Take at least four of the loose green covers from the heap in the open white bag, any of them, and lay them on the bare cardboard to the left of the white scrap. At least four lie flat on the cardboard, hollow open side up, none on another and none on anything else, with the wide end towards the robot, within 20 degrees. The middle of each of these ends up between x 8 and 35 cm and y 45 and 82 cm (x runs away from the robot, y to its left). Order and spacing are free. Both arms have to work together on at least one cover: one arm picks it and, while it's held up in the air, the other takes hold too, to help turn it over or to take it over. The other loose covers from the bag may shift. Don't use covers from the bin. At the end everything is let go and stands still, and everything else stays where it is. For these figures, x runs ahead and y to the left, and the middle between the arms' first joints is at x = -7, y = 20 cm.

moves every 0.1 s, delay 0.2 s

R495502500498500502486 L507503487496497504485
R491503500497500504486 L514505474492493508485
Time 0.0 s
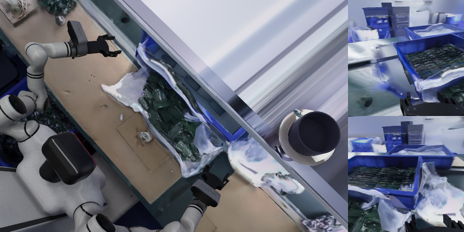C578 R544798264547558566581501442064e467785203 L440795393574556536542502409065e366786328

R492502501497499503491 L515503476494496507491
R492502500497499503500 L513503478495495507500e514495511
R490503500496499504500 L514506473492493509500e519492515
R493502500496499503500e509495494 L513502478495496508500
R493502500497499503500e509494494 L514501479496496507500
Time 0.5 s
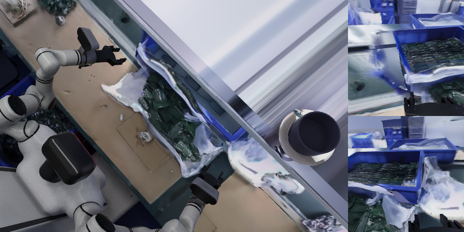C578 R540799264543563564581504442051e469785203 L445798383564568536552496415050e372785330

R492502499497499504500 L516504473494494508500
R492502500496499504500 L517503473494496507500e522487514
R491502501496499503500 L517503474495496506500e518486514
R491502500496499503500 L515504475496496506500
R492502500497499504500 L516503475496497505500
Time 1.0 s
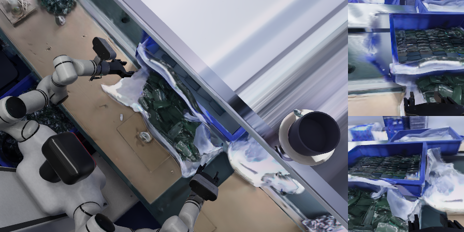C578 R535801264537571560581507442051e473782201 L453801368549581532562493422050e387780336

R492502500497499504500 L518503473495497505500
R490503500497499504500 L519504470496497505500e523487501
R492503500497499503500 L518503472497499503500e517487504
R492502501497499503500 L517503476498500503500
R491503501496499504500 L519504474498498503500
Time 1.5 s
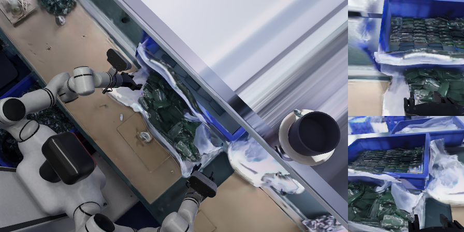C578 R530802264531576557581509442051e477780202 L461804354539588528568493427050e400774335

R492502500496499504500 L518504473498499503500
R492502499497500504500e508493494 L518504473498499502500e515489498
R491503500497500504500e508492492 L519505471e515488499
R493503499496499503500 L518503476500501501500
R492502499496499503500 L518504475499500501500
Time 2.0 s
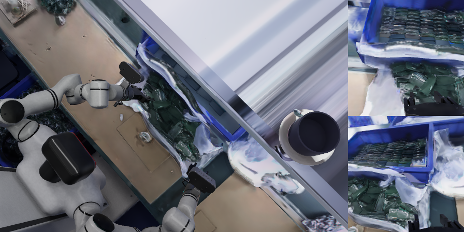C578 R525804265525582552581513442051e480778203 L470806341534591525571493430050e409770332

R490503500497499504500 L520504471499500501500
R491503500497499504500e508492493 L518504473499500501500e516486495
R491503500497499504500e510489491 L519503473e516483497
R493502499496499504500 L520503474499500501500
R493502499497499504500 L519503474
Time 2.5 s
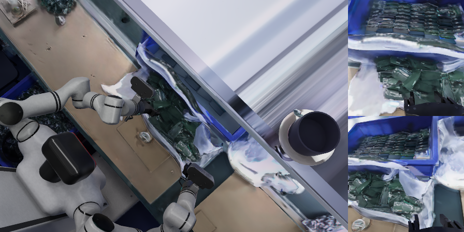C578 R521806265518586548580515442051e484775201 L479809327531592524573493432050e417765327

R492502500497499503500 L518504472499500501500
R491503500497500504500e508490493 L519504473e516481488
R492502500497499504500e509488490 L518503474499500501500e515479492
R497501498 L511500486
R498501499498500501500 L509499489
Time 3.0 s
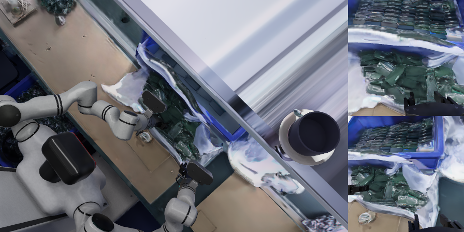C578 R516807265511590543580518442051e487772200 L488812314529593523574494433050e424758321

R496501500498500502500 L509502488
R496501500e506491492 L509502486e507485497
R496501500499499501500e505490489 L507501488499500500500e507484500
R499500498 L507499493
R499500499499500501500 L505499495
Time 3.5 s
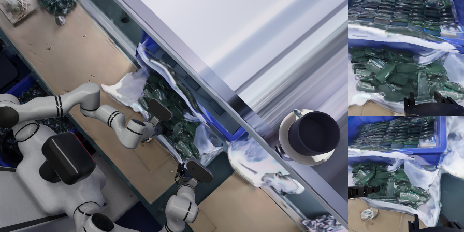C578 R514808265508591541579519442051e490769199 L492813308528593522574494433050e428752318

R498501499 L504500494
R498501500e504493494 L504501493499500501500e505488499
R498501500499500501500e504492493 L504501492e505486499
R500500499 L505499496
L503499498
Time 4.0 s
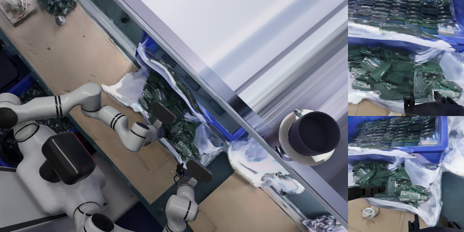C578 R513808265507592540579519442051e491767197 L494813305527594522574494433050e430748316

hold
hold
hold
L504514503
L508528506
L505526506
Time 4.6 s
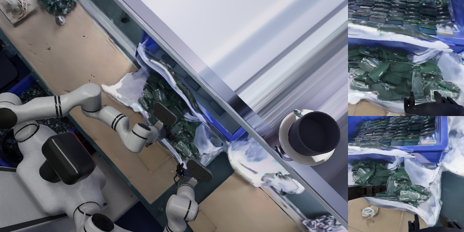C578 R513808265506592539579519442051e491766196 L496814304528594522574494433050e431746315

L505522505
L506522506e500500498
L505521506e501498498
L504509502
L503507502
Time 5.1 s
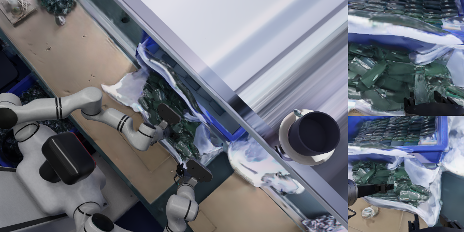C578 R513808265506592539579519442051e491766196 L499827307527594522574494433050e430749314

L503510501
L503511502
L503508500
L501505499e502495500
L501504499e502495501
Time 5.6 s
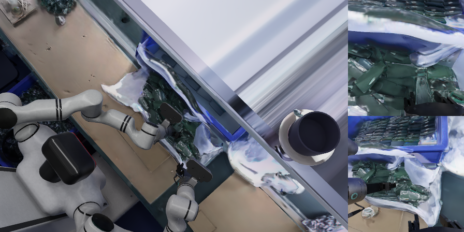C578 R513808265506592539579519442051e491766196 L501831309527594522574494433050e430749312

L503504502
L503505503
L501507500
L501504499
L500501498
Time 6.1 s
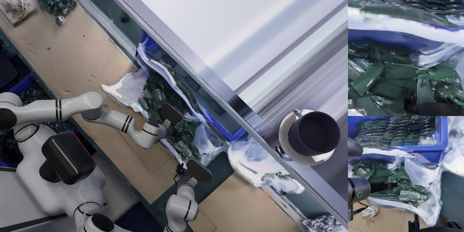C578 R513808265506592539579519442051e491766196 L502834310527594522574494433050e431748311

hold
hold
hold
hold
L500500500500500500460
L500500500500500500460
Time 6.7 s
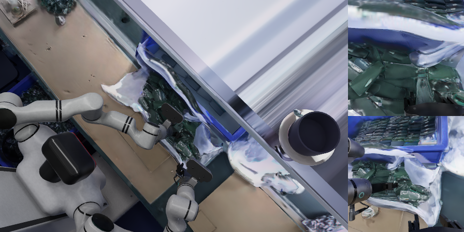C578 R513808265506592539579519442051e491766196 L502835309528594522574494433050e431748310

L500500500500500500463
L500500500500500500468
L500500500500500500468
L500500500500500500468
R500501503498507504500 L499488499
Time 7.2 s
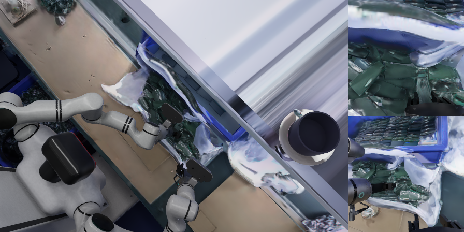C578 R513808265506592539579519442051e492765196 L502835309527594522574494433033e431748311

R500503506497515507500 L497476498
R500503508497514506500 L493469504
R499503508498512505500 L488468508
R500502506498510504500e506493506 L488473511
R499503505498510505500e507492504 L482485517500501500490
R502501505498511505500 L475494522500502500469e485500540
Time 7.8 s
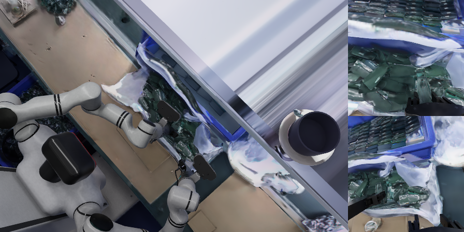C578 R513809268505594534561524424051e494765202 L498822309528594521574494433032e430745319

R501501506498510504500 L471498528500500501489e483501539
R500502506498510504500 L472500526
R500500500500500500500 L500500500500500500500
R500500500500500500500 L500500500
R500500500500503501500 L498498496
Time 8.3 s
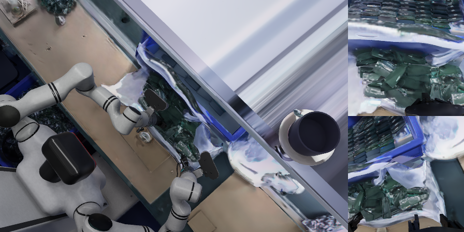C578 R513810270504595530546525415051e496763206 L487819318528594520573494432000e424745334

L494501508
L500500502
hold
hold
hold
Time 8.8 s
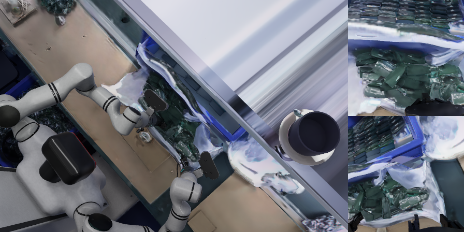C578 R513810270504595530544526414051e496763206 L487819317528594520572493431000e424745334

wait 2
L503497490500504503540
L506494481500507505540
L506493476499507504540
L504495480499506503520
L503496484499505503508
L503496486499504502500
L503496488500504502500
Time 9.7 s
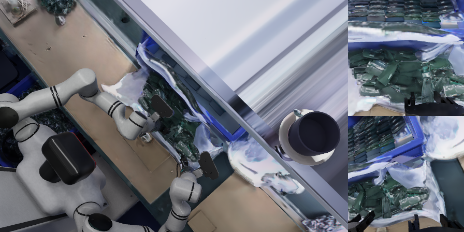C578 R513810270504595530545526414051e496763206 L489816310524596517565498424049e428741328

L502497490500503502500
L502498490500503501500
L501498491499503501500
L501498490499503502500
L502498492e504491494
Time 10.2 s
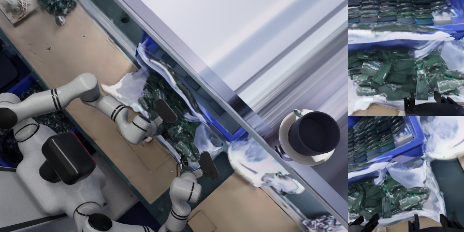C578 R513810270504595530545526414051e496763206 L491815306522596516561499421050e430739323

L501499494e502493497
L501498499
hold
hold
hold
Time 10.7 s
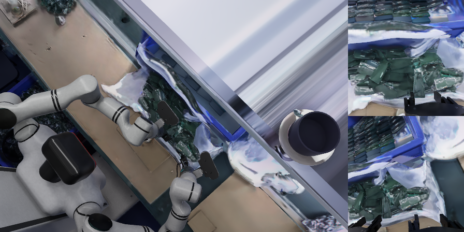C578 R513810270504595530545526414051e496763206 L491815304521597515559500420050e431737322

L503514501
L506528502
L503527501
L502522501500501500500
L503521502
L502518501
L502514500
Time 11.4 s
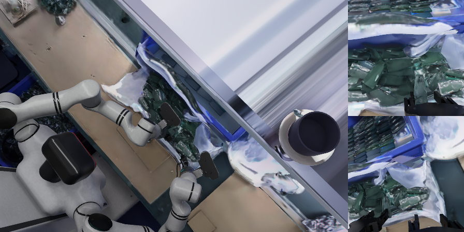C578 R513810270504595530545526414051e496763206 L494824305521596515559500419050e431741319

L502513501500501501500
L501511501
L500506498e501497499
L500505498e501496500
L502505500
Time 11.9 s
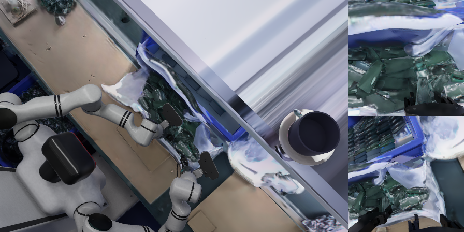C578 R513810270504595530545526414051e496763206 L495831306521597515558501419050e431744316

L502506500
L501507498
L501507498
L500504499
L500502498
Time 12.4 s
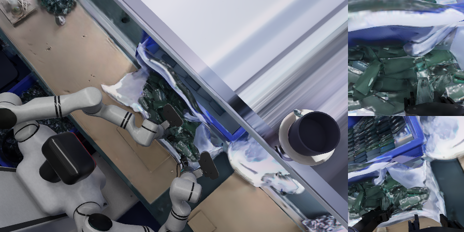C578 R513810270504595530545526414051e496763206 L495834306521597515558500419050e431744315

hold
hold
hold
hold
L500500499500501500460
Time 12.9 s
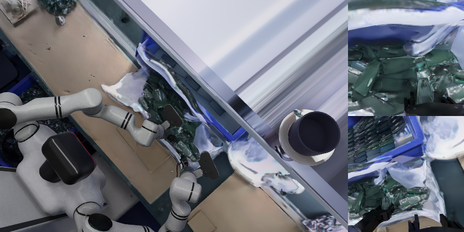C578 R513810270504595530545526414051e496763206 L496835306521597515558500419050e431745314

L500500499500501500460
L500500500500500500463
L500500501500500500468
L500500500500500500468
L500500500500500500468
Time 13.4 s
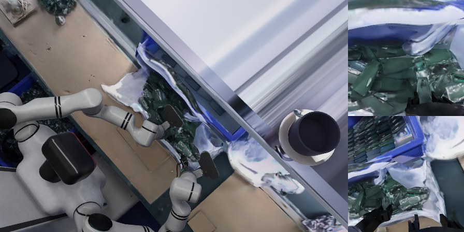C578 R513810270504595530545526414051e496763206 L495835306521597515558500418033e431745314

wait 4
R500501503499506503500 L498487499
R500503506498512505500 L497473498
R500503507497512505500 L492467505
R500502506498510505500e506492507 L487467510
R500501505498508504500e506491503 L485472513
R502501504498508503500 L481484519
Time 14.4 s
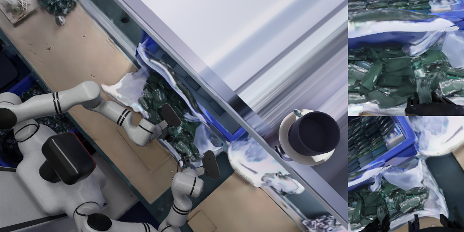C578 R513811272502596527529526408051e497762210 L493825305521597515557500418033e431740321

R501501505499508503500 L476495524500498500490
R500502505499508503500 L472500530
R499501504499505502500 L482500521
R500501503499505503500e505492501 L482502521
R500502503498508504500e505491502 L478503523
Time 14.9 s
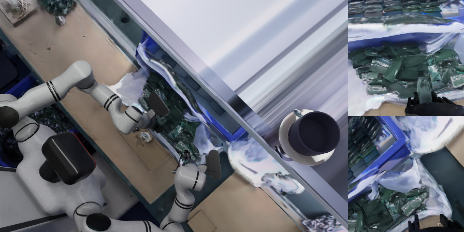C578 R513812274500597525514525404051e499760213 L482819314521597515558500419033e425739336

R502500504498509503500 L473504530
R501500504499505502500 L482503521
R500501503499505502500 L482503521500497500490
R500502504498508503500 L477503523
R500502505498508504500 L473504529
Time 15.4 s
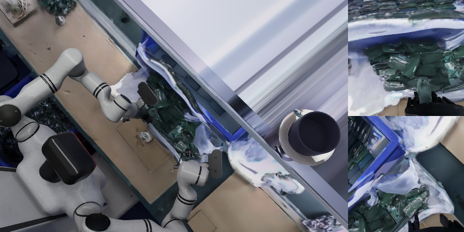C578 R513812276497597523502523403051e500758215 L472820323520597515559500419033e417740346

R499501503499505503500e503494502 L482503520e480507514
R499501503499506503500e503494500 L482503520e479508512
R502501504499508503500 L477503522
R502501505499508503500 L472504528501498500490
R500501504499505502500 L482502520
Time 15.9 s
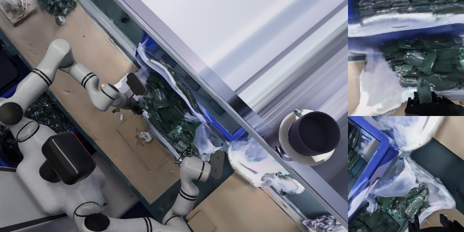C578 R513813277494598520486519403051e501756217 L461822334521597515559499419033e404742356

R500501504499506502500 L482503520
R500501504498508503500 L478503522500499500490
R500501505498508504500 L472504528
R500501504499505503500 L481502519
R500501504499506502500 L481502519e475504505
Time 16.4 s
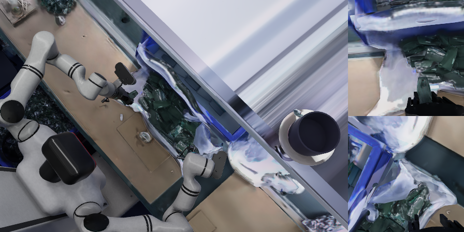C578 R513814279492598519473516405051e501756221 L449823345521597515560500420033e390742362

R500501505499508503500 L478502521500499500490e468504505
R500501506499508504500e502494504 L470505527500497501490
R500501504499506503500e502494502 L480503518
R501500503499506502500 L480503518
R501501504499508503500 L478503521500499500490
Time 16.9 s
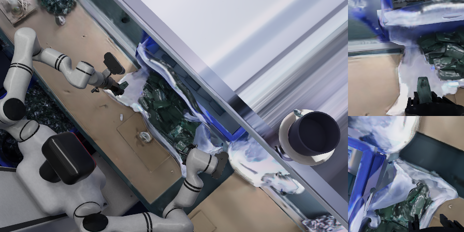C578 R513815281488598518460512409051e501754224 L438825355520597516561500421033e375742365

R501501505499508503500 L471504527
R501500504499506502500 L480502517
R500501505499506502500 L480502517
R500501505499508503500 L477503521500499499490
R500501505499508504500 L471504525500497500490e469497493
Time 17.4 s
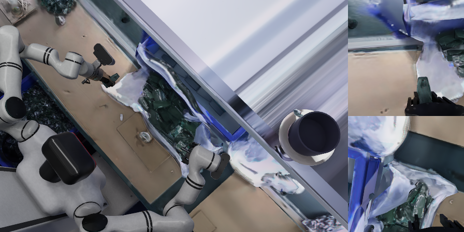C578 R513815283486598517449507414051e502753226 L428826365520597516562500421033e362739365

R501501504499505503500 L479503518e479500494
R500501504500505502500 L483503514
R500500504500505502500 L485502513
R500501503499504502500 L485502513
R501500503499504501500 L488502510
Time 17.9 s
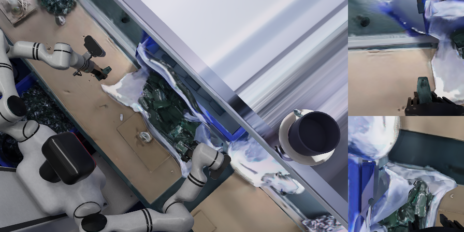C578 R513816284482597517439503421051e501752228 L419827374520597516563500422033e351737363

R501500503 L491501508
R500500502500502501500 L492501506500498501490
R500500502 L494501505
R500500502500502501500 L494501505
R500500503 L494500505
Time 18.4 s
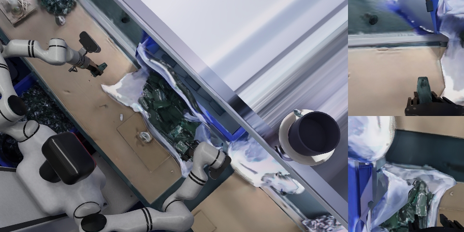C578 R513816285481597517435501424051e501752229 L414828378520597516564500423033e347736362

R500500503500502501500 L494500505
R500500502 L495501505
L497501503
hold
hold
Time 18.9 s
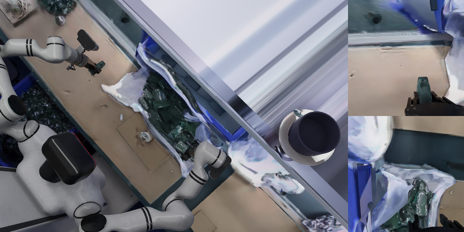C578 R513816285480597517433500425051e501752230 L411828380519597516564500423033e345735361

hold
R497514504 L499508500
R494528506 L499517501
R492532504499501500500 L499520499
R495520502 L500512499
R496515502 L500510499
R496516502 L500512500
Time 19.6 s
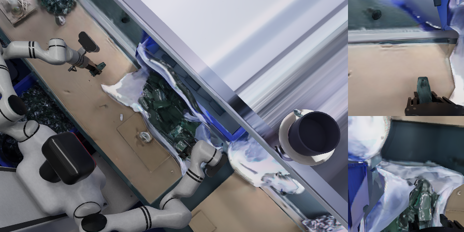C578 R511825288481597517433500426051e499756231 L411834381519597516564500424033e345739361

R495517501 L500512499
R497514501 L500509499
R498509500 L499507499
R498507500 L499506499
R499508500 L500506500
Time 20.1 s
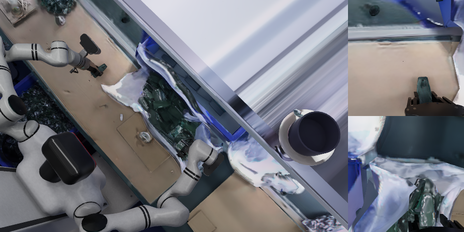C578 R510832289481597517432500426051e497759232 L411838381519597516564500424033e346742360

R499508500 L500506500
R499507500 L500506500
R498507500 L500506499
R499507499 L499505499
R499504499 L499503499
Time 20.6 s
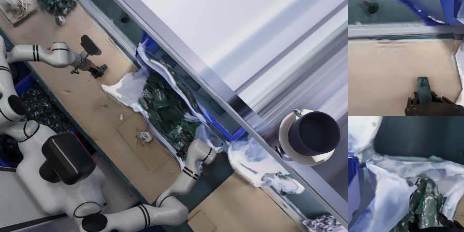C578 R509835290481597517432500426051e496760232 L411841381519597516564500424033e346744360

R500502499
hold
hold
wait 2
R500500499500500500460 L500500500501500499521
R500500499500500500460 L500500500501500499521
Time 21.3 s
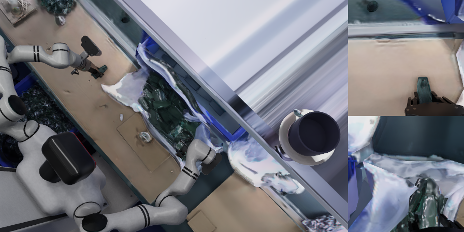C578 R509837290481597517432500426051e496761233 L411842381519597516564500423033e346744360

R500500499500500500462 L500500500500500500518
R500500500500500500467
R500500500500500500467
R500500500500500500467
hold
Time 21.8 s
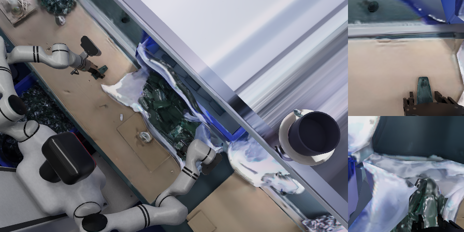C578 R509837290481597517432500426034e496761232 L411842381520597517564500424053e346744360

R501487498 L501486499
R503474497 L501473499499500500500
R499461501506499501490 L506466494492499498500
R492455505511498502490 L510465486486497497500
R484465506515497503490 L514469483484495496500
R480475508518496503490 L515475481483496496500
R476482508518496503490 L515479480482496496500
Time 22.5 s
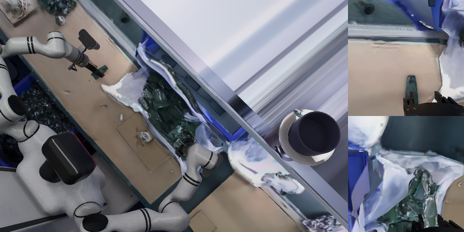C578 R506821292479594527434507425034e497760227 L414828376523597503566487426053e346736361

R475484511518496504490 L515479480482496495500e507506502
R474484512519495504490 L516479479482496495500
R475484512519496504490 L516480477482496496500
R475484511518496505490 L517479478483497495500
R475483511518496505490 L517479478483497495500
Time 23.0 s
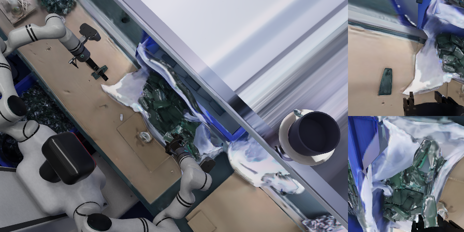C578 R494811297470579554440529425034e491770215 L422817365531592475569460440053e350737363

R475483512519496504490e474522494 L516479478482496496500
R475483512519496504490e472521496 L516478479482497495500
R474483512519496505490 L516478479482497495500
R475482512519496505490 L516479478482497495500
R475481512519497505490 L517478478482497495500
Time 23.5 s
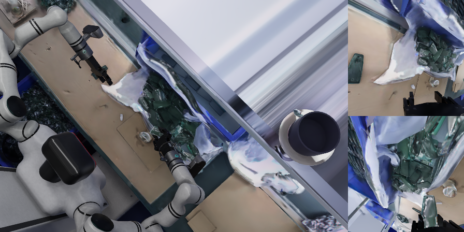C578 R481802303460555574444550433034e479780210 L429807355540577450569439461053e355741364

R476481512519497505490 L516478479482497495500
R476482512518496505490 L516478479482496495500
R476482512518496505490e485506499 L516479479482496496500
R476481512519496505490e487505498 L516479479482497495500
R478482510518496505490 L516478479482497495500
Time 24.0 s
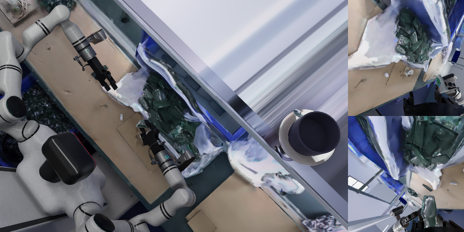C578 R470794308452528583446565447034e468786211 L437797345548556433565426485053e360746363

R477482511518496506490 L517478477482496495500
R475482512518495505490 L516480477483496495500
R484488508510497504490e500500500 L509489486490498497500
R487489507507498503490e504499496 L510494488494499498500e503514493
R492492507508499501490 L513495486494499499500e503515492
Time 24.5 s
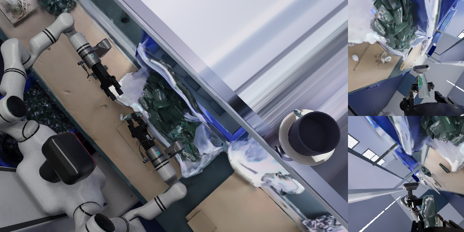C578 R456785314444494582444576467034e461789215 L445786333557528422559420515053e362755360

R489493508507499502490 L511497484494499499500
R488492507506498502490 L509498488496499499500
R493494504504499502490e508498496 L506498493
R495496504e511497492 L505499494
R501499504 L504501494
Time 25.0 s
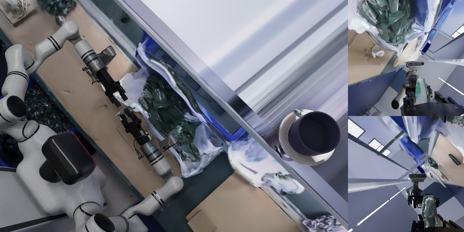C578 R451782317442484580444579475034e461789216 L450784327558520421557421522053e363760358

R499498505 L504502494
R497498505501500500490 L504502495
R496498505e510497497 L504502495
R496498505e513496494 L503503495
R501499503 L503503496
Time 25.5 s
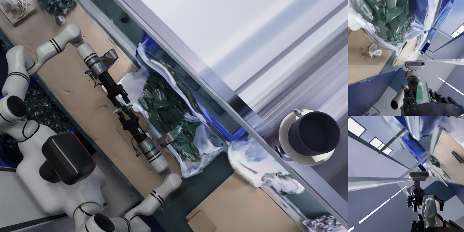C578 R448780320442482579443578476034e463788215 L453784323558519421557421523053e363761357

R501499502 L501502498
hold
hold
hold
hold
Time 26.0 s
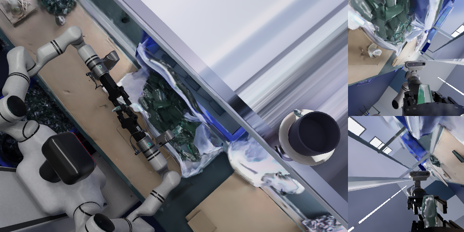C578 R448780321442482579443578476034e466787213 L453784322558519421557421523053e364762356

L500500500499499500460
L500500500499499500460
L500500500500500500460
L500500500500500500470
L500500500500500500470
L500500500500500500470
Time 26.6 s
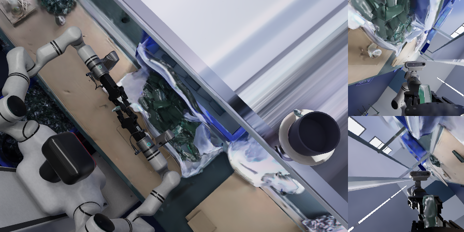C578 R448780321442482579443578476034e466787213 L454785322559519421557421524031e363762356

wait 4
R501500500500500500517
R501500500500500500517
R500500499500500500514
R497502499
R497502500
R498501500
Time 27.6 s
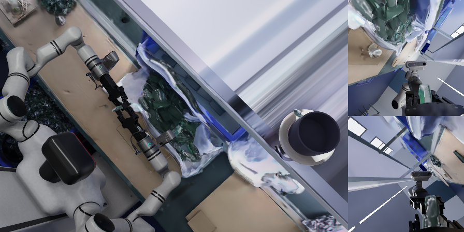C578 R449779321442481580442578476049e466787213 L453785322559519421557421523031e363762356

hold
R509504489499500498500 L492498512
R519508479497500497500 L483496523501500500490
R517506484498501498500 L487496518
R511508494495501494500 L488502517507502501490
R511511499491501490500e520489485 L483509523511503502490
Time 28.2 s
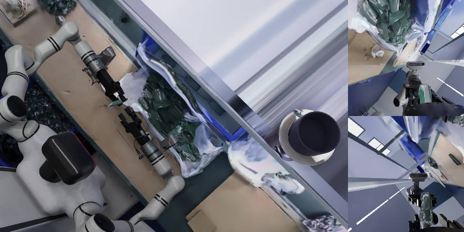C578 R451781317441485580445579475049e468786211 L450784327559519421557421524031e363761357

R511510500492502490500e520488486 L485509523510502503490
R511510503491502489500 L486513521512503504490
R510513506488502486500 L484517523516504504490
R511514508488502484500 L482518526518504504490
R511514508488502484500 L482518527518504504490
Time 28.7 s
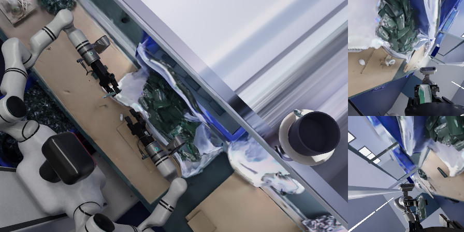C578 R457787317443507582457582463049e477781205 L442789338554536424561421506031e363753361

R512514508487502484500 L482519527518503505490
R512513508488502484500 L482519527518503505490
R512512508488501484500 L482519527518504504490
R511512508488501484500 L482519527517503504490
R511511509488501483500 L482519527517503505490
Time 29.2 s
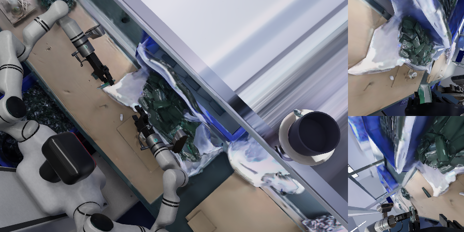C578 R461794320451537579474580446049e489772205 L434798350547560435565427480031e361745364

R511511509488501483500 L480520528518503505490
R511511509488501483500e513479533 L481519528518504504490e488497498
R511511509488501484500e508481537 L480519528518503505490e488499497
R508511510488500485500 L481519527517503504490
R508512509488500485500 L481519528517503504490
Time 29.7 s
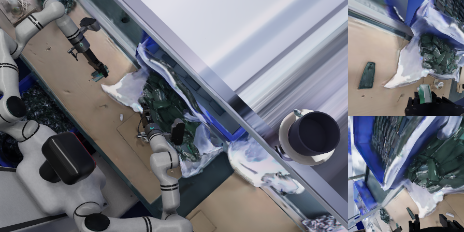C578 R468801325470569566494568427049e500757220 L424808365537582457568444452031e356741364

R508511509488501485500 L481519528518503505490
R508511509488501485500 L480518527518503505490
R508510510487501485500 L480518528517503504490
R507511510487501485500 L479519528517503505490
R502505506493500491500 L487511516510502503490
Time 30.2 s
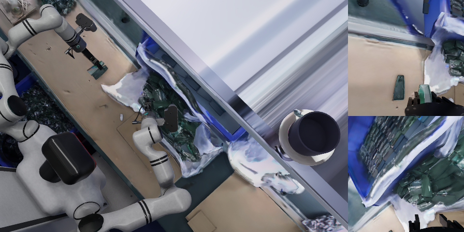C578 R473808329493587548507548413049e499746241 L416818379529594483567467434031e349739362

R501505505494500493500 L489509514509502502490
R506508504492501491500 L489511517511503503490
R502507506492500491500 L487512517510502503490
R500504503495500495500 L493506510506501501490
R500503502497500496500 L493505507505501502490
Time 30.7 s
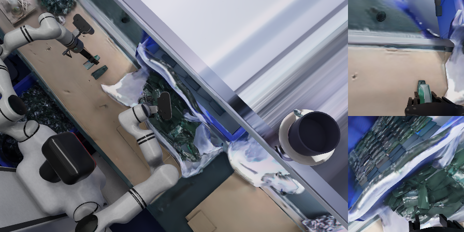C578 R477812332511594534513532406049e491740256 L410824388524597502565486426031e345739360

R502504502496501496500 L493506508506501502490
R501504503496501496500 L492506509506501502490e495506496
R500504502496500497500 L493505507504501501490
R500503501497500497500 L496504505503501501490
R500503501497500497500 L496504505503501501490
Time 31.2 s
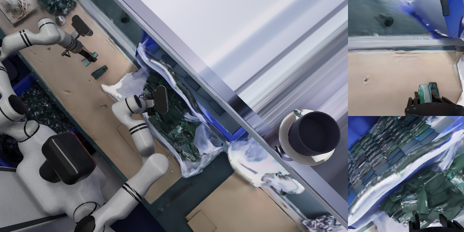C578 R478814333518595527513525404049e485737263 L407827393522597511564495423031e343740359

R500503501497500497500 L497504505503501501490
R500503501498500498500 L496504504503500501490
R500502500498500498500 L497503503503500501490
L497502501
L499501500
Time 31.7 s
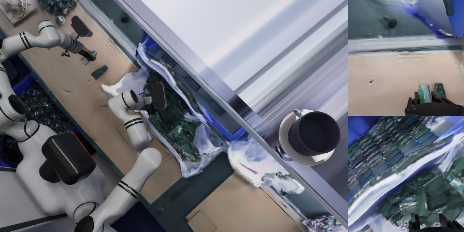C578 R479815334522595523515520403049e480737267 L405828395521596516564499423031e342741358

hold
hold
R503515503 L499510500
R506528506 L500518500
R505531506 L499520499
R502519504 L500512500
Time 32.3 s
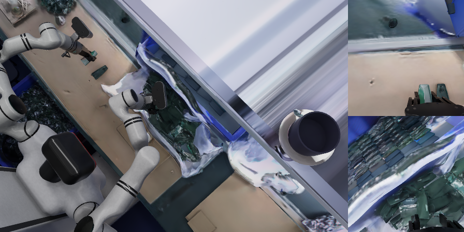C578 R480819335524595522515519403049e478738268 L405831396520596518563501423031e342743358

R501516503 L500510500
R503516504 L500511501
R502516503 L500511500
R501513503 L500509500
R500509502 L500506500
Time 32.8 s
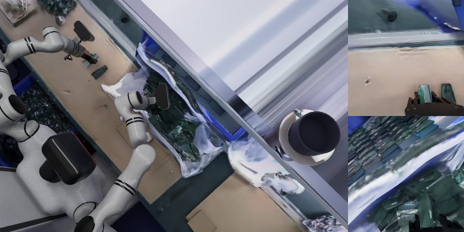C578 R482828337524595522515518403049e475743269 L404837396520596518563501423031e343747357

R501507502 L500505500
R501507502 L499505500
R501507502 L499505500
R500506502 L499505500
R500506502 L499506500
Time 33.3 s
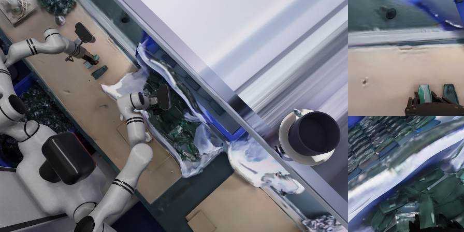C578 R483833338524595521514518403049e473745269 L405840396520596518563501423031e343749357

R500505503 L499505500
R500503502e499496502 L499503500
R499502500e501496501
R499502500
R499502500
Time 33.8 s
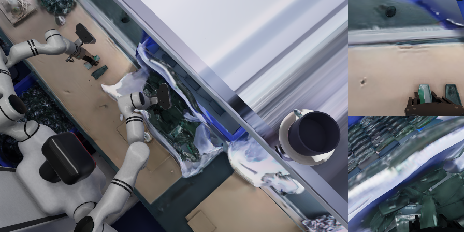C578 R484835338524595521515518403049e471745270 L405843396520596517563501423031e343750356

R499502500
R499502500
R499502500
R499502500
R499502500
R499502500
R499502500
R499502500
R499502500
R499502500500500501460 L500500500500500500523
R499502500500500501460 L500500500500500500523
R498501500500500501463 L500500500500500500519
R497501500500500501467
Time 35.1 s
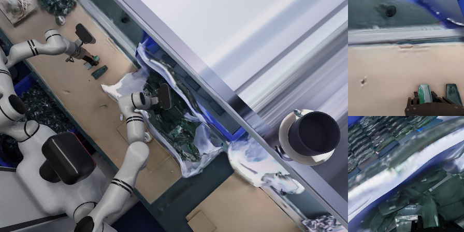C578 R484835338524595521515518403036e471745270 L404843396520596518563501423041e343750356

R498501500500500501467
R498501500500500501467
R498501500
R496489498 L501486499499500499500
R495476497 L502472498
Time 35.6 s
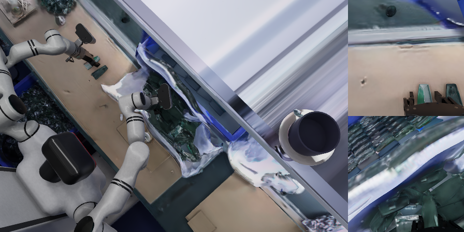C578 R484835338524595522515518403034e472744270 L404843396520596518563501423052e343749356

R496464496505499503490 L509465492494499495500
R494459496510498505490 L514466483488499492500
R498466493513498506490 L517472479486498491500
R498473494516498507490 L518478477485497490500
R496480494516498509490 L520480476484497490500
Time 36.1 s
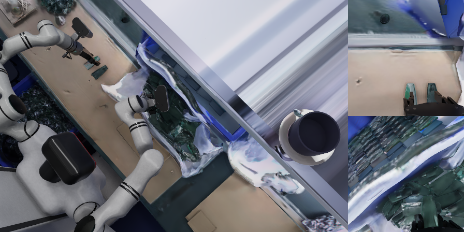C578 R478822337517594531516528405034e484740263 L409829390528596506563486424052e342744358

R496483494516497509490 L520480476484497490500
R496485494516498508490 L522480475484498489500
R495486494516498508490 L522480475485498489500e505512499
R494486495516497509490e510526453 L522480475485498489500
R495486494516498509490e504528452 L521481474484498489500
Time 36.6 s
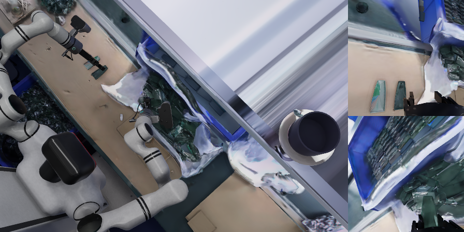C578 R473812334500582557515556419034e499745241 L418819378545588482562455435052e342745358

R494487493516498509490 L520481475484498490500
R493487494516497509490 L522479475484498489500
R494487494515498509490 L522479476484498489500
R493488493515498510490 L521479476484498489500
R492487493515498510490 L522478475485499489500
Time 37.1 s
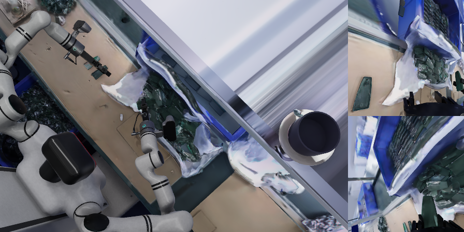C578 R468805332484560578508580440034e501756219 L428810366561569462553428455052e345751356

R494487493515499510490e497499473 L521479475485499489500
R494487493515498510490e512474490 L521479476484498489500
R496487494515499510490 L520479476484498489500
R499481496517498506490 L519479476484498490500
R494482496517497508490e505491515 L519479476484498490500
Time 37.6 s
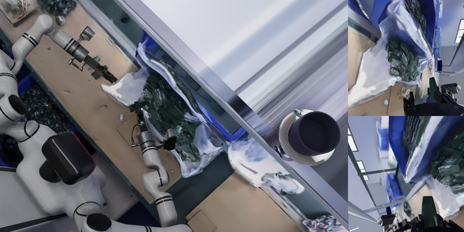C578 R461799328470533590494593464034e501755207 L438800354573544448539410479052e348759353

R492484496516496507490e499505512 L521479476484498489500e508525483
R490483498516497507490 L521481476485498490500e509526482
R491490498510498504490 L514488483490499493500
R492494500507498504490 L514492487494499496500
R494491502509498505490e489521499 L516493487496499497500
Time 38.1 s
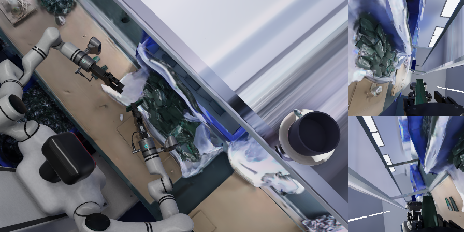C578 R459791326464504593483598489034e502754211 L448791343580518443524403504052e351769347

R492493501508498504490e486523497 L515494486496499497500
R494494500506499503490 L512496490496499497500
R496495500504499502490 L507497493497500498500
R497497503 L507498494
R497499505501500501490e493510499 L508498495
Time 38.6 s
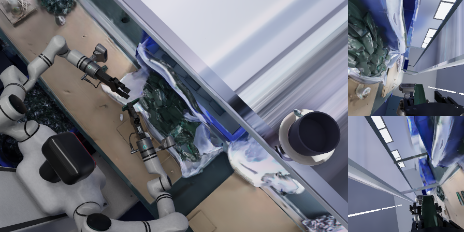C578 R455788326461490592476597501034e498762212 L454789336582509443519403512052e354774343

R497498506e492511498 L507498494
R498500505 L506499495
R498499505501500500490 L506499496
R498498505 L506499496
R498497504 L506499495
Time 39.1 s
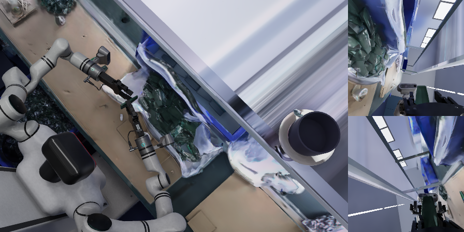C578 R454787328461487591474597503034e495765212 L457788334582507443518403514052e355775342

R499498503 L504499497
Re496504499 L501498499
Re497504499 L501498499
L501499500
L500499500
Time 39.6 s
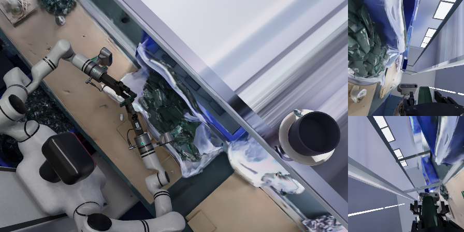C578 R453786330461486591474596503034e494767213 L459788333582507443518403514052e356776342

hold
hold
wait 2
L500499500500500500460
L500500500500500500460
L500500501500500500460
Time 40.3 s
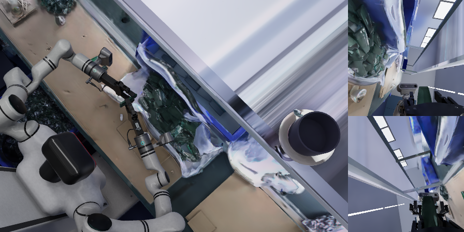C578 R453787330461486591474597503034e494767213 L459788333582507443518403514046e356776342

L500500501500500500472
L500500501500499500472
L500500501500499500472
hold
hold
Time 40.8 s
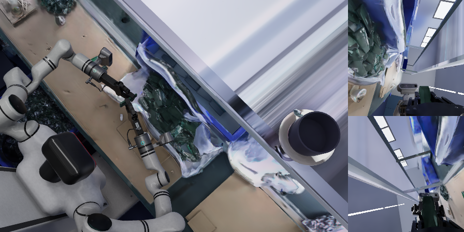C578 R453786330461486591474597504034e494767213 L459788332582507443518403513029e356776342

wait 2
R500501500501500500517
R501501500501500500517
R500500500500500500514
L500500498
hold
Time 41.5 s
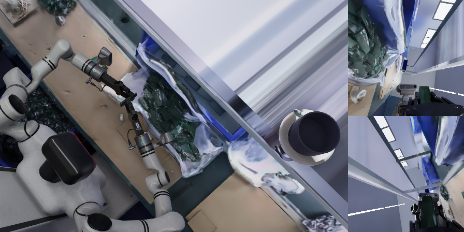C578 R453787330461486591474596504048e494767213 L459788333582507444518403514029e356776342

R502500500
hold
R508503487499501500500 L488500508501501500490
R515506475497501501500 L476499517502501501490
R512507479497501501500 L481499517
R512507489493503501500 L482505517505500503490
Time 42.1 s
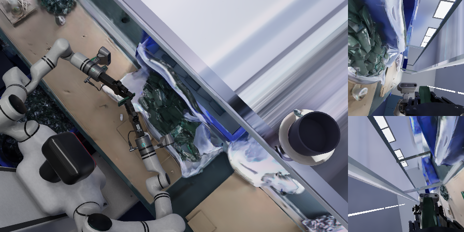C578 R455787326462487591473596503049e495766210 L456788335582508443518403513029e355775343

R513508493489504502500 L479510522509501506490
R517509495488505502500 L479511525510501507490
R517510497487506502500e502490482 L480512524512502508490
R517511499485507503500e501490484 L480514526514502509490
R512509499489505502500 L485511521511501506490
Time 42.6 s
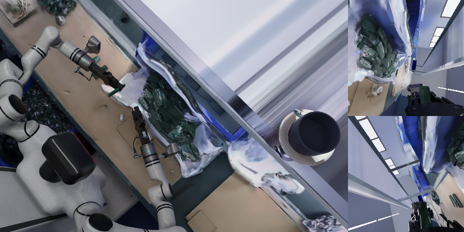C578 R462791322468500595470595490049e497760202 L446792345580521443526404501029e351768348

R512509500489504502500 L485511520511502507490
R514510501486505503500 L481514523513502509490
R511507501489504502500 L485510520511501506490
R511508500489505502500 L484512520511502507490
R514510500486506503500 L481515524513502509490
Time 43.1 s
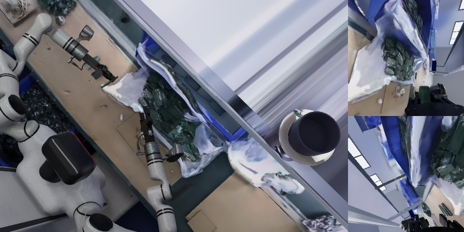C578 R469796322477521595464589472049e499755197 L437798356574543448538410480029e349759354

R510508500489504502500 L485510521510501507490
R510508500489504502500 L485511521510501507490
R512509501486506503500 L481514524513502508490
R508506501489504502500 L485511521511502507490
R507507501489504503500 L485511521511502507490e501495503
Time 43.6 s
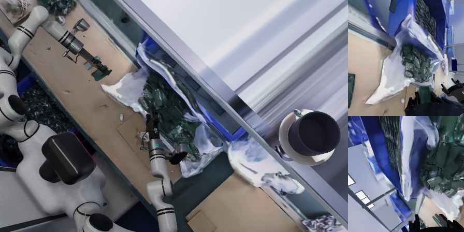C578 R476800322484538591458581459049e499755197 L430804364567559454548419465029e348753357

R512509501486505503500 L482513525513502508490e499494502
R508506502490503501500 L485510519510501506490
R511506501490504501500 L485510520511501507490
R514510500486506503500 L480514525513502509490
R511505502490504502500 L483511521510501507490
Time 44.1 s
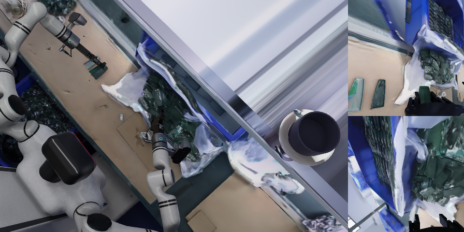C578 R482804323490556582451569447049e502753204 L421810375557575466556435449029e347749358

R511505502489504502500 L484510521510501507490
R514509501486506503500 L480513525513502508490
R511506501490504501500 L483511521511502507490
R509507501489504502500 L483511521511501507490
R511510500485505503500 L481513525513502508490
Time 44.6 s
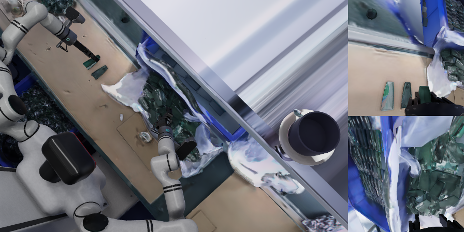C578 R490808323494574567441552438049e506744217 L412817387544588483562456435029e345746359

R508505502489503502500 L483511520510501507490
R506506501490504502500e496497524 L484510520510501507490
R509509500488505503500e494498527 L482511522511501507490
R506507502489504503500 L483510520510501507490
R501504502494502502500 L490505512506501504490
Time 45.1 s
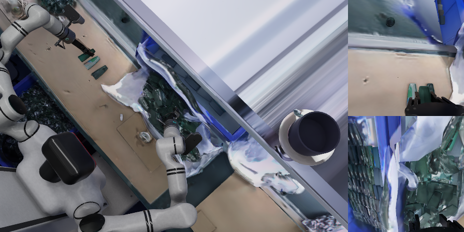C578 R496813323497587550433535434049e505739228 L404823398532595499564478426029e343745358

R500503501496501501500 L492504510505501503490e500505498
R503505499494502501500 L490505511505501504490e499506498
R503504500494501501500 L492506509505501503490
R501504501495501501500 L494504508504501503490
R500503500496501501500 L494504506503500503490
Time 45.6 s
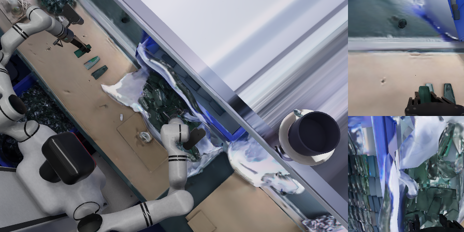C578 R500815323497592540429526434049e503737237 L398826404525596510564491424029e343746357

R499503500497501501500 L496503506503500502490
R500503500497501501500 L497502506503501501490
R500503500497501501500 L495503506503500502490
R500503500497501501500 L495503506503500502490
R499502499 L497502504
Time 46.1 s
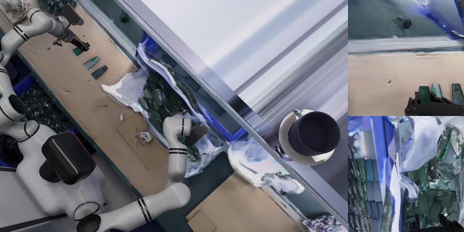C578 R501816323496594534427521435049e501737242 L396828407521597515564498423029e342747357

R498501499 L498501502
R498501500
R498501500
R498501499
hold
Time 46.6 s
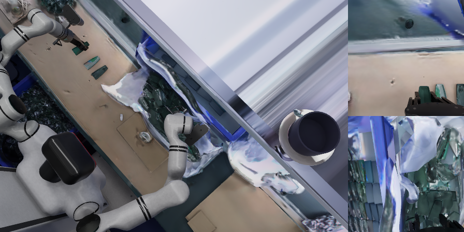C578 R502816323496594533426519435049e500736244 L395829408520597516564500423029e342747357

hold
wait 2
R499515505 L500509500
R498528510 L500518500
R496531511 L500520498
R497518507500499500500 L501512499
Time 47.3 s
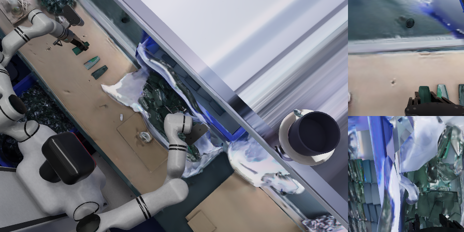C578 R501820324496595532426519435049e499738246 L395831408520597517564500423029e342748357

R498514506 L501509500
R500515508 L501510500
R498515507 L501510499
R498512506 L502508500
R499508504 L501505501
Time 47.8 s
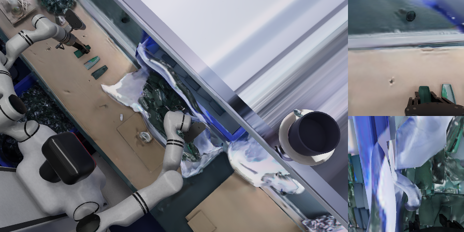C578 R500830328495595532427518434049e495744250 L395838408520597517564500423029e343751356

R500506503 L502504500
R501506503 L502504500
R500506504 L502505500
R499506504 L502504501
R499505504 L502504500
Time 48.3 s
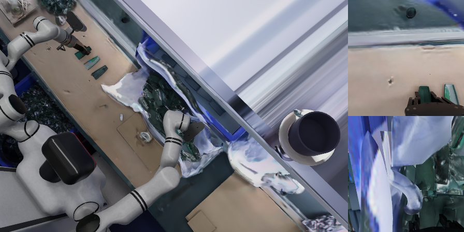C578 R500834329495595532427518434049e492746253 L395841408520597517564500423029e344753355

R499505503 L502503500
R498503501 L501502500
R497502500
hold
hold
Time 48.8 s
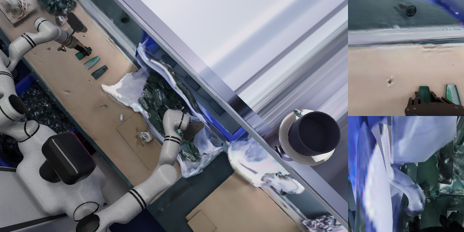C578 R500836330496595532427519434049e490747254 L395843408520597517564500423029e345754355

hold
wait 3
R500500500500500500460 L501499500500500500525
R500500500500500500460 L501499500500500500525
R500500500500500500464 L500500500500500500521
R500500500500500500467 L500500500500500500505
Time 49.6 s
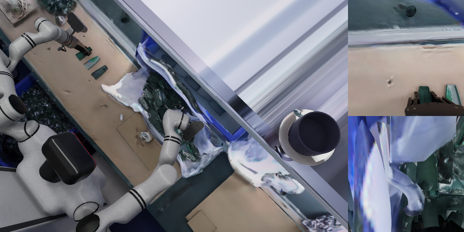C578 R500837330496595532427519434037e490747254 L395843408520597517564500423031e345754355

R500500500500500500467
R500500500500500500467
hold
R501487498 L501485499
R501474496 L501471498499500500500
R499461494505498500490 L508464488492499498500
R494455492509497501490 L515465476485497496500
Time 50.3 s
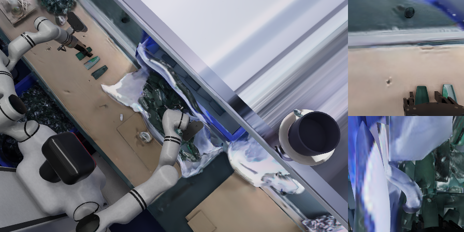C578 R499834330495595532427518434034e492746252 L396839407520597516563500423052e345752356

R494465490512497501490 L522470473485497495500
R494475492514496501490 L520477475486497496500
R494485493511497501490 L515485480488498497500
R493487495511498501490 L516484481488498496500
R489485496514497501490 L518482476486498496500
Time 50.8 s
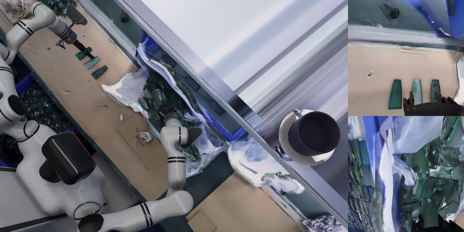C578 R493817327489587548431528434034e503743235 L403825395525597494566478428052e348746360

R492489495511498501490e501516470 L517484480489498496500
R492489495511497501490e498518471 L517484480489498496500
R486487496513496502490 L517483475486497496500
R488490495511498502490 L517484479488498496500
R490489495511498502490 L517484479488498497500
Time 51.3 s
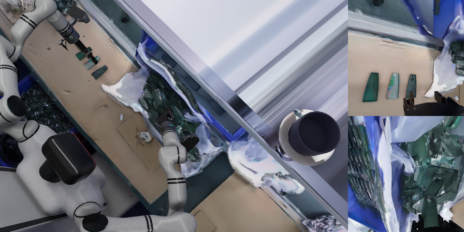C578 R488811326485576564434540437034e504749221 L409818386530592476568462437052e354744362

R488486496514496502490 L519482475486498496500
R490489496511498502490 L517485479489499496500
R488489495510498503490 L516485479489498496500
R484485496514496502490 L518482475486497496500
R488489496511498503490 L516485478488498496500
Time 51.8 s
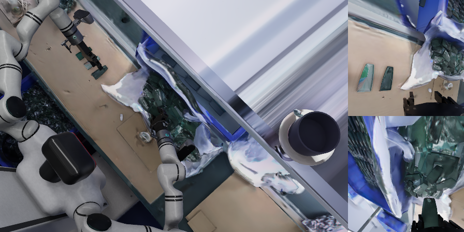C578 R481805323478560577436551443034e500756207 L417810374537583458567445450052e360744364

R487489496511498504490 L517485478488498496500
R485484497514496503490 L518482475486498496500
R486488497510498504490 L516484479488499496500
R487489497510498505490 L516485479488498496500
R484485496514496503490e469527493 L518482476486497496500
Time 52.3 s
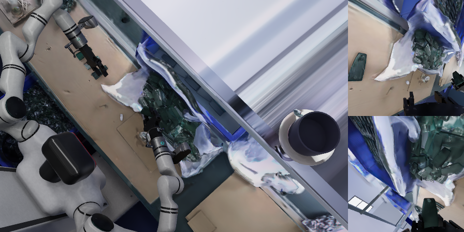C578 R474798322471540587440563451034e492766197 L425802362544569442566432468052e365746364

R486489496510497505490 L514485479488498496500
R485488496510497505490 L514485479488498496500
R485485496513496503490 L516483475486497496500
R486489497511497504490 L514486479488498496500
R486488497511497504490 L514486480488498496500
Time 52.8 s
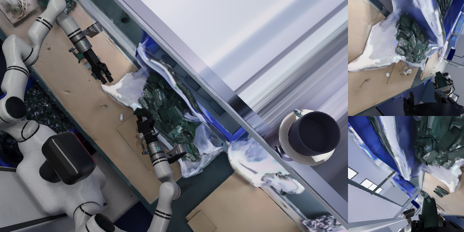C578 R466791319463518591440570462034e479777195 L434793350550550429562422489052e367751363

R484485496513496503490 L517482476486497496500
R487487496511497504490 L514485480488498496500
R487487497511497504490 L513486480488498497500
R485485497513496503490 L517483476486497497500
R486486497512496503490 L516485478488497496500
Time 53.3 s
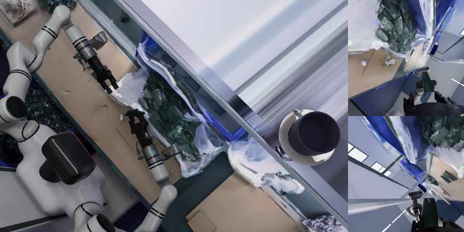C578 R459785317457497590439574474034e468784198 L441786339555530422558419509052e367758359

R487487499510497503490 L514491480491498497500
R487488501509497502490 L514494481494499498500
R488489501508497502490 L513495483495499498500
R491491501506498502490e504500505 L510496486496499498500
R494493501504499501490e507498501 L507497491497499499500
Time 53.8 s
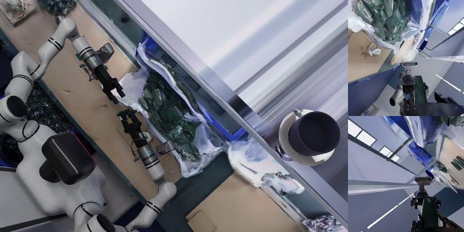C578 R452779317453479585437576484034e463787203 L449780328558515420554419524052e367766354

R497497503 L506499493
R497498505 L505500493
R496497504501499500490 L504501494
R495497504 L504501495
R496498504e508497500 L504501495
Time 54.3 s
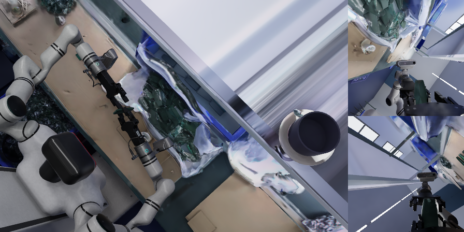C578 R450777318452474584436576487034e463787204 L452779323559512420553419527052e367769351

R497498504e510497499 L504501495
R498498503 L504502495
R498498502 L502501498
L501501500
hold
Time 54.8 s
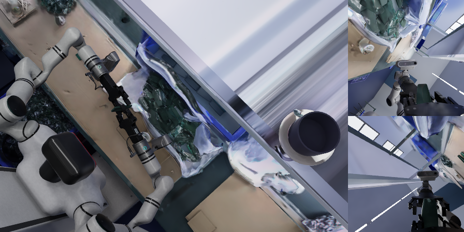C578 R448776320452473583436576488034e466786205 L454780321559512420553419527052e368771350

hold
hold
L500500500500499500460
L500500500500500500460
L500500500500500500460
L501499501500500500471
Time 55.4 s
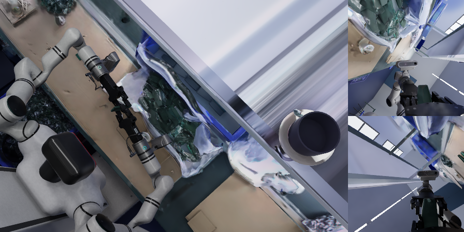C578 R448776320452473583436576488034e466786205 L454780321560512421552419527040e367771350

L500499501500500500471
L500499500500500500471
hold
hold
hold
hold
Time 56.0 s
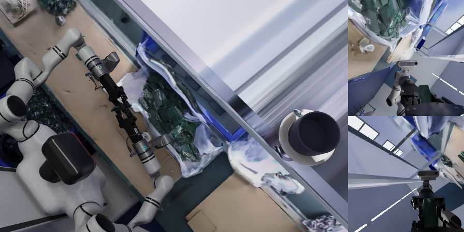C578 R448776320452473583436576488034e466786205 L454780320559512420553420527030e368771350

R500500499501500500517
R500500499501500500517
R500500500500500500514
R502500502
hold
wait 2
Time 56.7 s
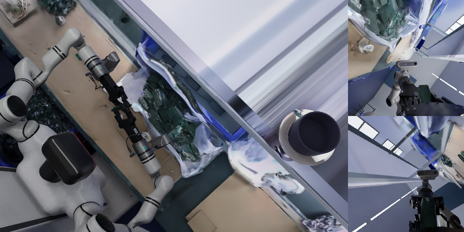C578 R448776320451473583437577488049e466786205 L454780321559512420553419527030e368771350

R502500498 L491500512
R503501496 L482499524501500500490
R502501496 L487498519
R503502497 L487503518505501501490
R503502496 L483508523509502502490
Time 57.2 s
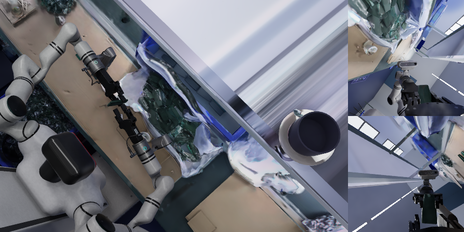C578 R448776320451472583437576488049e466786205 L451780326560512421553420527030e367769352

R503502496e508496495 L480510528511502503490
R503502495e509495494 L481512527513503503490
R504503495 L481514526514503504490
R504503496 L484512523512503504490
R503503495 L483513523512503503490
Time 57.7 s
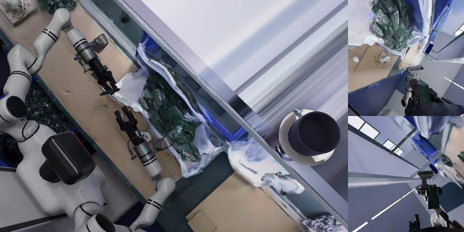C578 R449776318451472583437576488049e468785203 L441785339556528422556418511030e367759359

R504503494 L482514525513503503490
R504503495 L484512524512502504490
R504503495 L484512524512502504490
R504503494 L482514526513503504490
R504503494 L483513523512502504490
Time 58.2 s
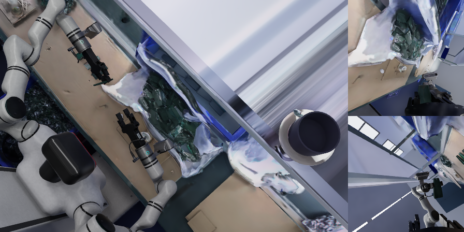C578 R451777315451472583437576488049e468785202 L432792352551548429561421491030e368749363

R504502493e506496494 L484512524512502503490
R505503493e506496494 L482514527513503503490
R505504494 L484513524512502504490
R504503494 L485512524512502503490
R505502493 L481514527513503503490
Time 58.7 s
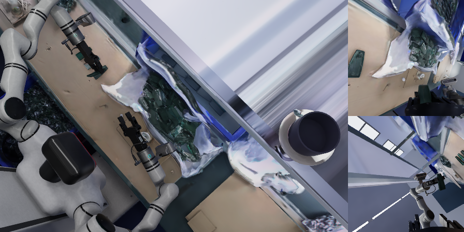C578 R452778312452472583437576488049e469784200 L423799364545565439564429471030e369742365

R505503493 L482513525512502504490
R504503493 L484512524512502504490
R504503493 L481515526513502504490
R505503494 L482514525512502503490
R505503493 L481514525512502503490
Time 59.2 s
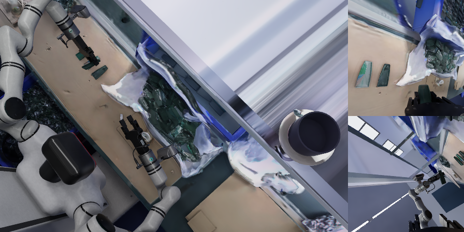C578 R454779309451472583437576488049e470783198 L415805377539580453566441454030e366739366

R505503493 L480515527513502504490
R505503493 L481513524512502504490
R505503493 L482513524512502504490
R505503493 L480515527513503504490
R504503494 L481514524512502503490
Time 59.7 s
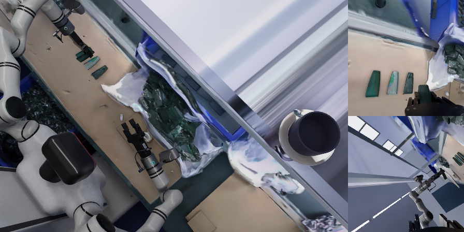C578 R456780306451472583437576488049e470783197 L406812390533590471567456440030e360739365

R504502493 L481513524512502503490
R505503492 L479514527513502504490
R505503493 L481513525512502504490
R504503494 L481514524512503504490
R505502493 L480515526513503504490
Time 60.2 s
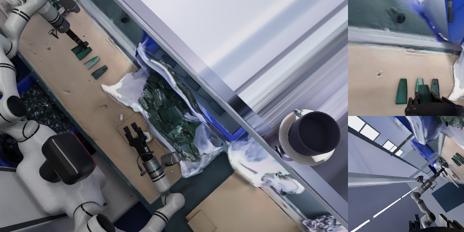C578 R458781303451472583437576488049e470782196 L397818402527596489566473430030e353740364

R505503493 L481514523511502503490
R505503493 L484519520510502503490
R504503493 L486525518510502503490
R504502494 L487525515508502502490
R503502496 L491516508504501501490
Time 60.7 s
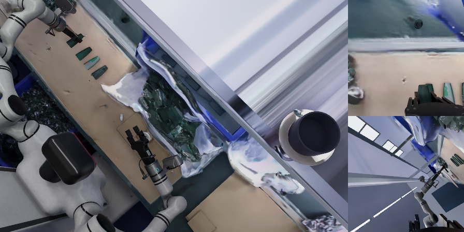C578 R460782300451472583437576488049e471781195 L388827416521597511564494423030e347743361

R503502496 L496515503
R504502495 L499517501501501501490
R504502495 L500518500
R503501495 L502514501
R502501497 L502509500
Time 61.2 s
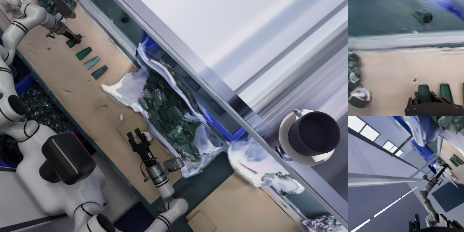C578 R461783298451472583437576488049e471781194 L384835420520597516563500423030e346747359

R503501497 L503507499
R502501496 L502507500
R502501496 L501508500
R503502496 L502508500
R503502497 L502508499
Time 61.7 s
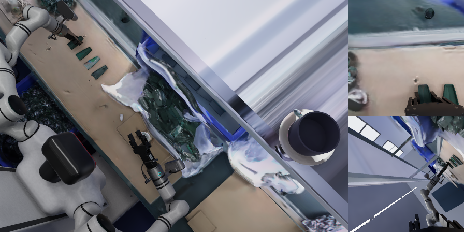C578 R462783297451473583437576488049e472781194 L384840420520597517563500423030e348749359

R502501497 L502506499
R501500498 L502503499
L502501500
hold
hold
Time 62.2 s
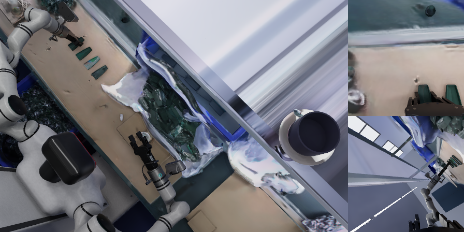C578 R462784296451473583437576488049e472781193 L384842420520597517563500423030e349751359

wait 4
L500500500501500500524
L500500500501500500524
L498501499500499500520
hold
hold
hold
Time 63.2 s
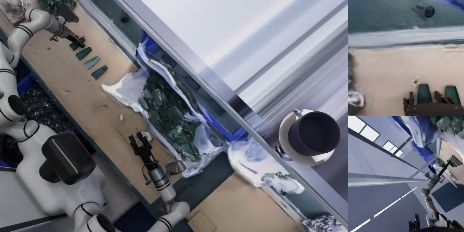C578 R462784295451473583437576488049e472780193 L385842420520596517563501422052e349751358

hold
L499486500
L499471500
L492457497
L486451491
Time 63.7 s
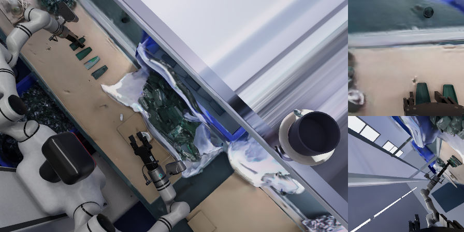C578 R462784295451473583437576488049e472780193 L385839419520597517563501422052e347749358

L478451487
L475452485
L483472490
L492492498
hold
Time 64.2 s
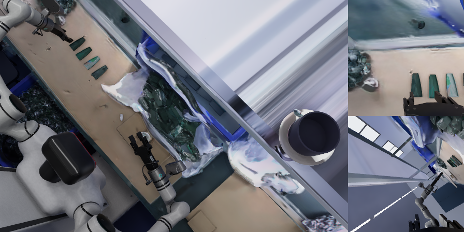C578 R462784295451473583437576488049e472780193 L379817414521596517563500422052e335737355

hold
hold
hold
hold
hold
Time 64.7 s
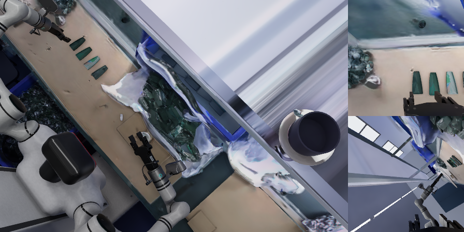C578 R462784295451473583437576488049e472780193 L377815414520596517563501423052e333736354

hold
hold
hold
hold
hold
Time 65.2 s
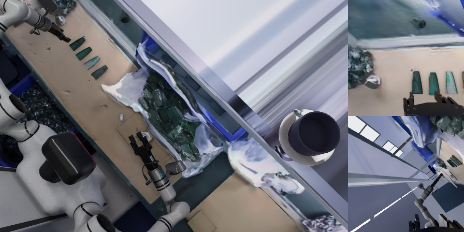C578 R462784295451473583437576488049e472780193 L377815414520596517563501423052e333736354

hold
hold
hold
hold
hold
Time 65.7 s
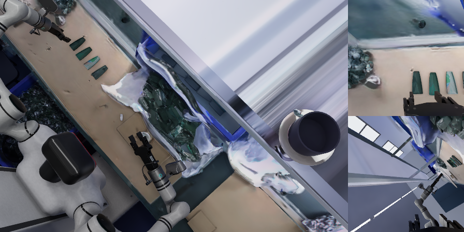C578 R462784295451473583437576488049e472780193 L377815414520596517563501423052e333736354

done
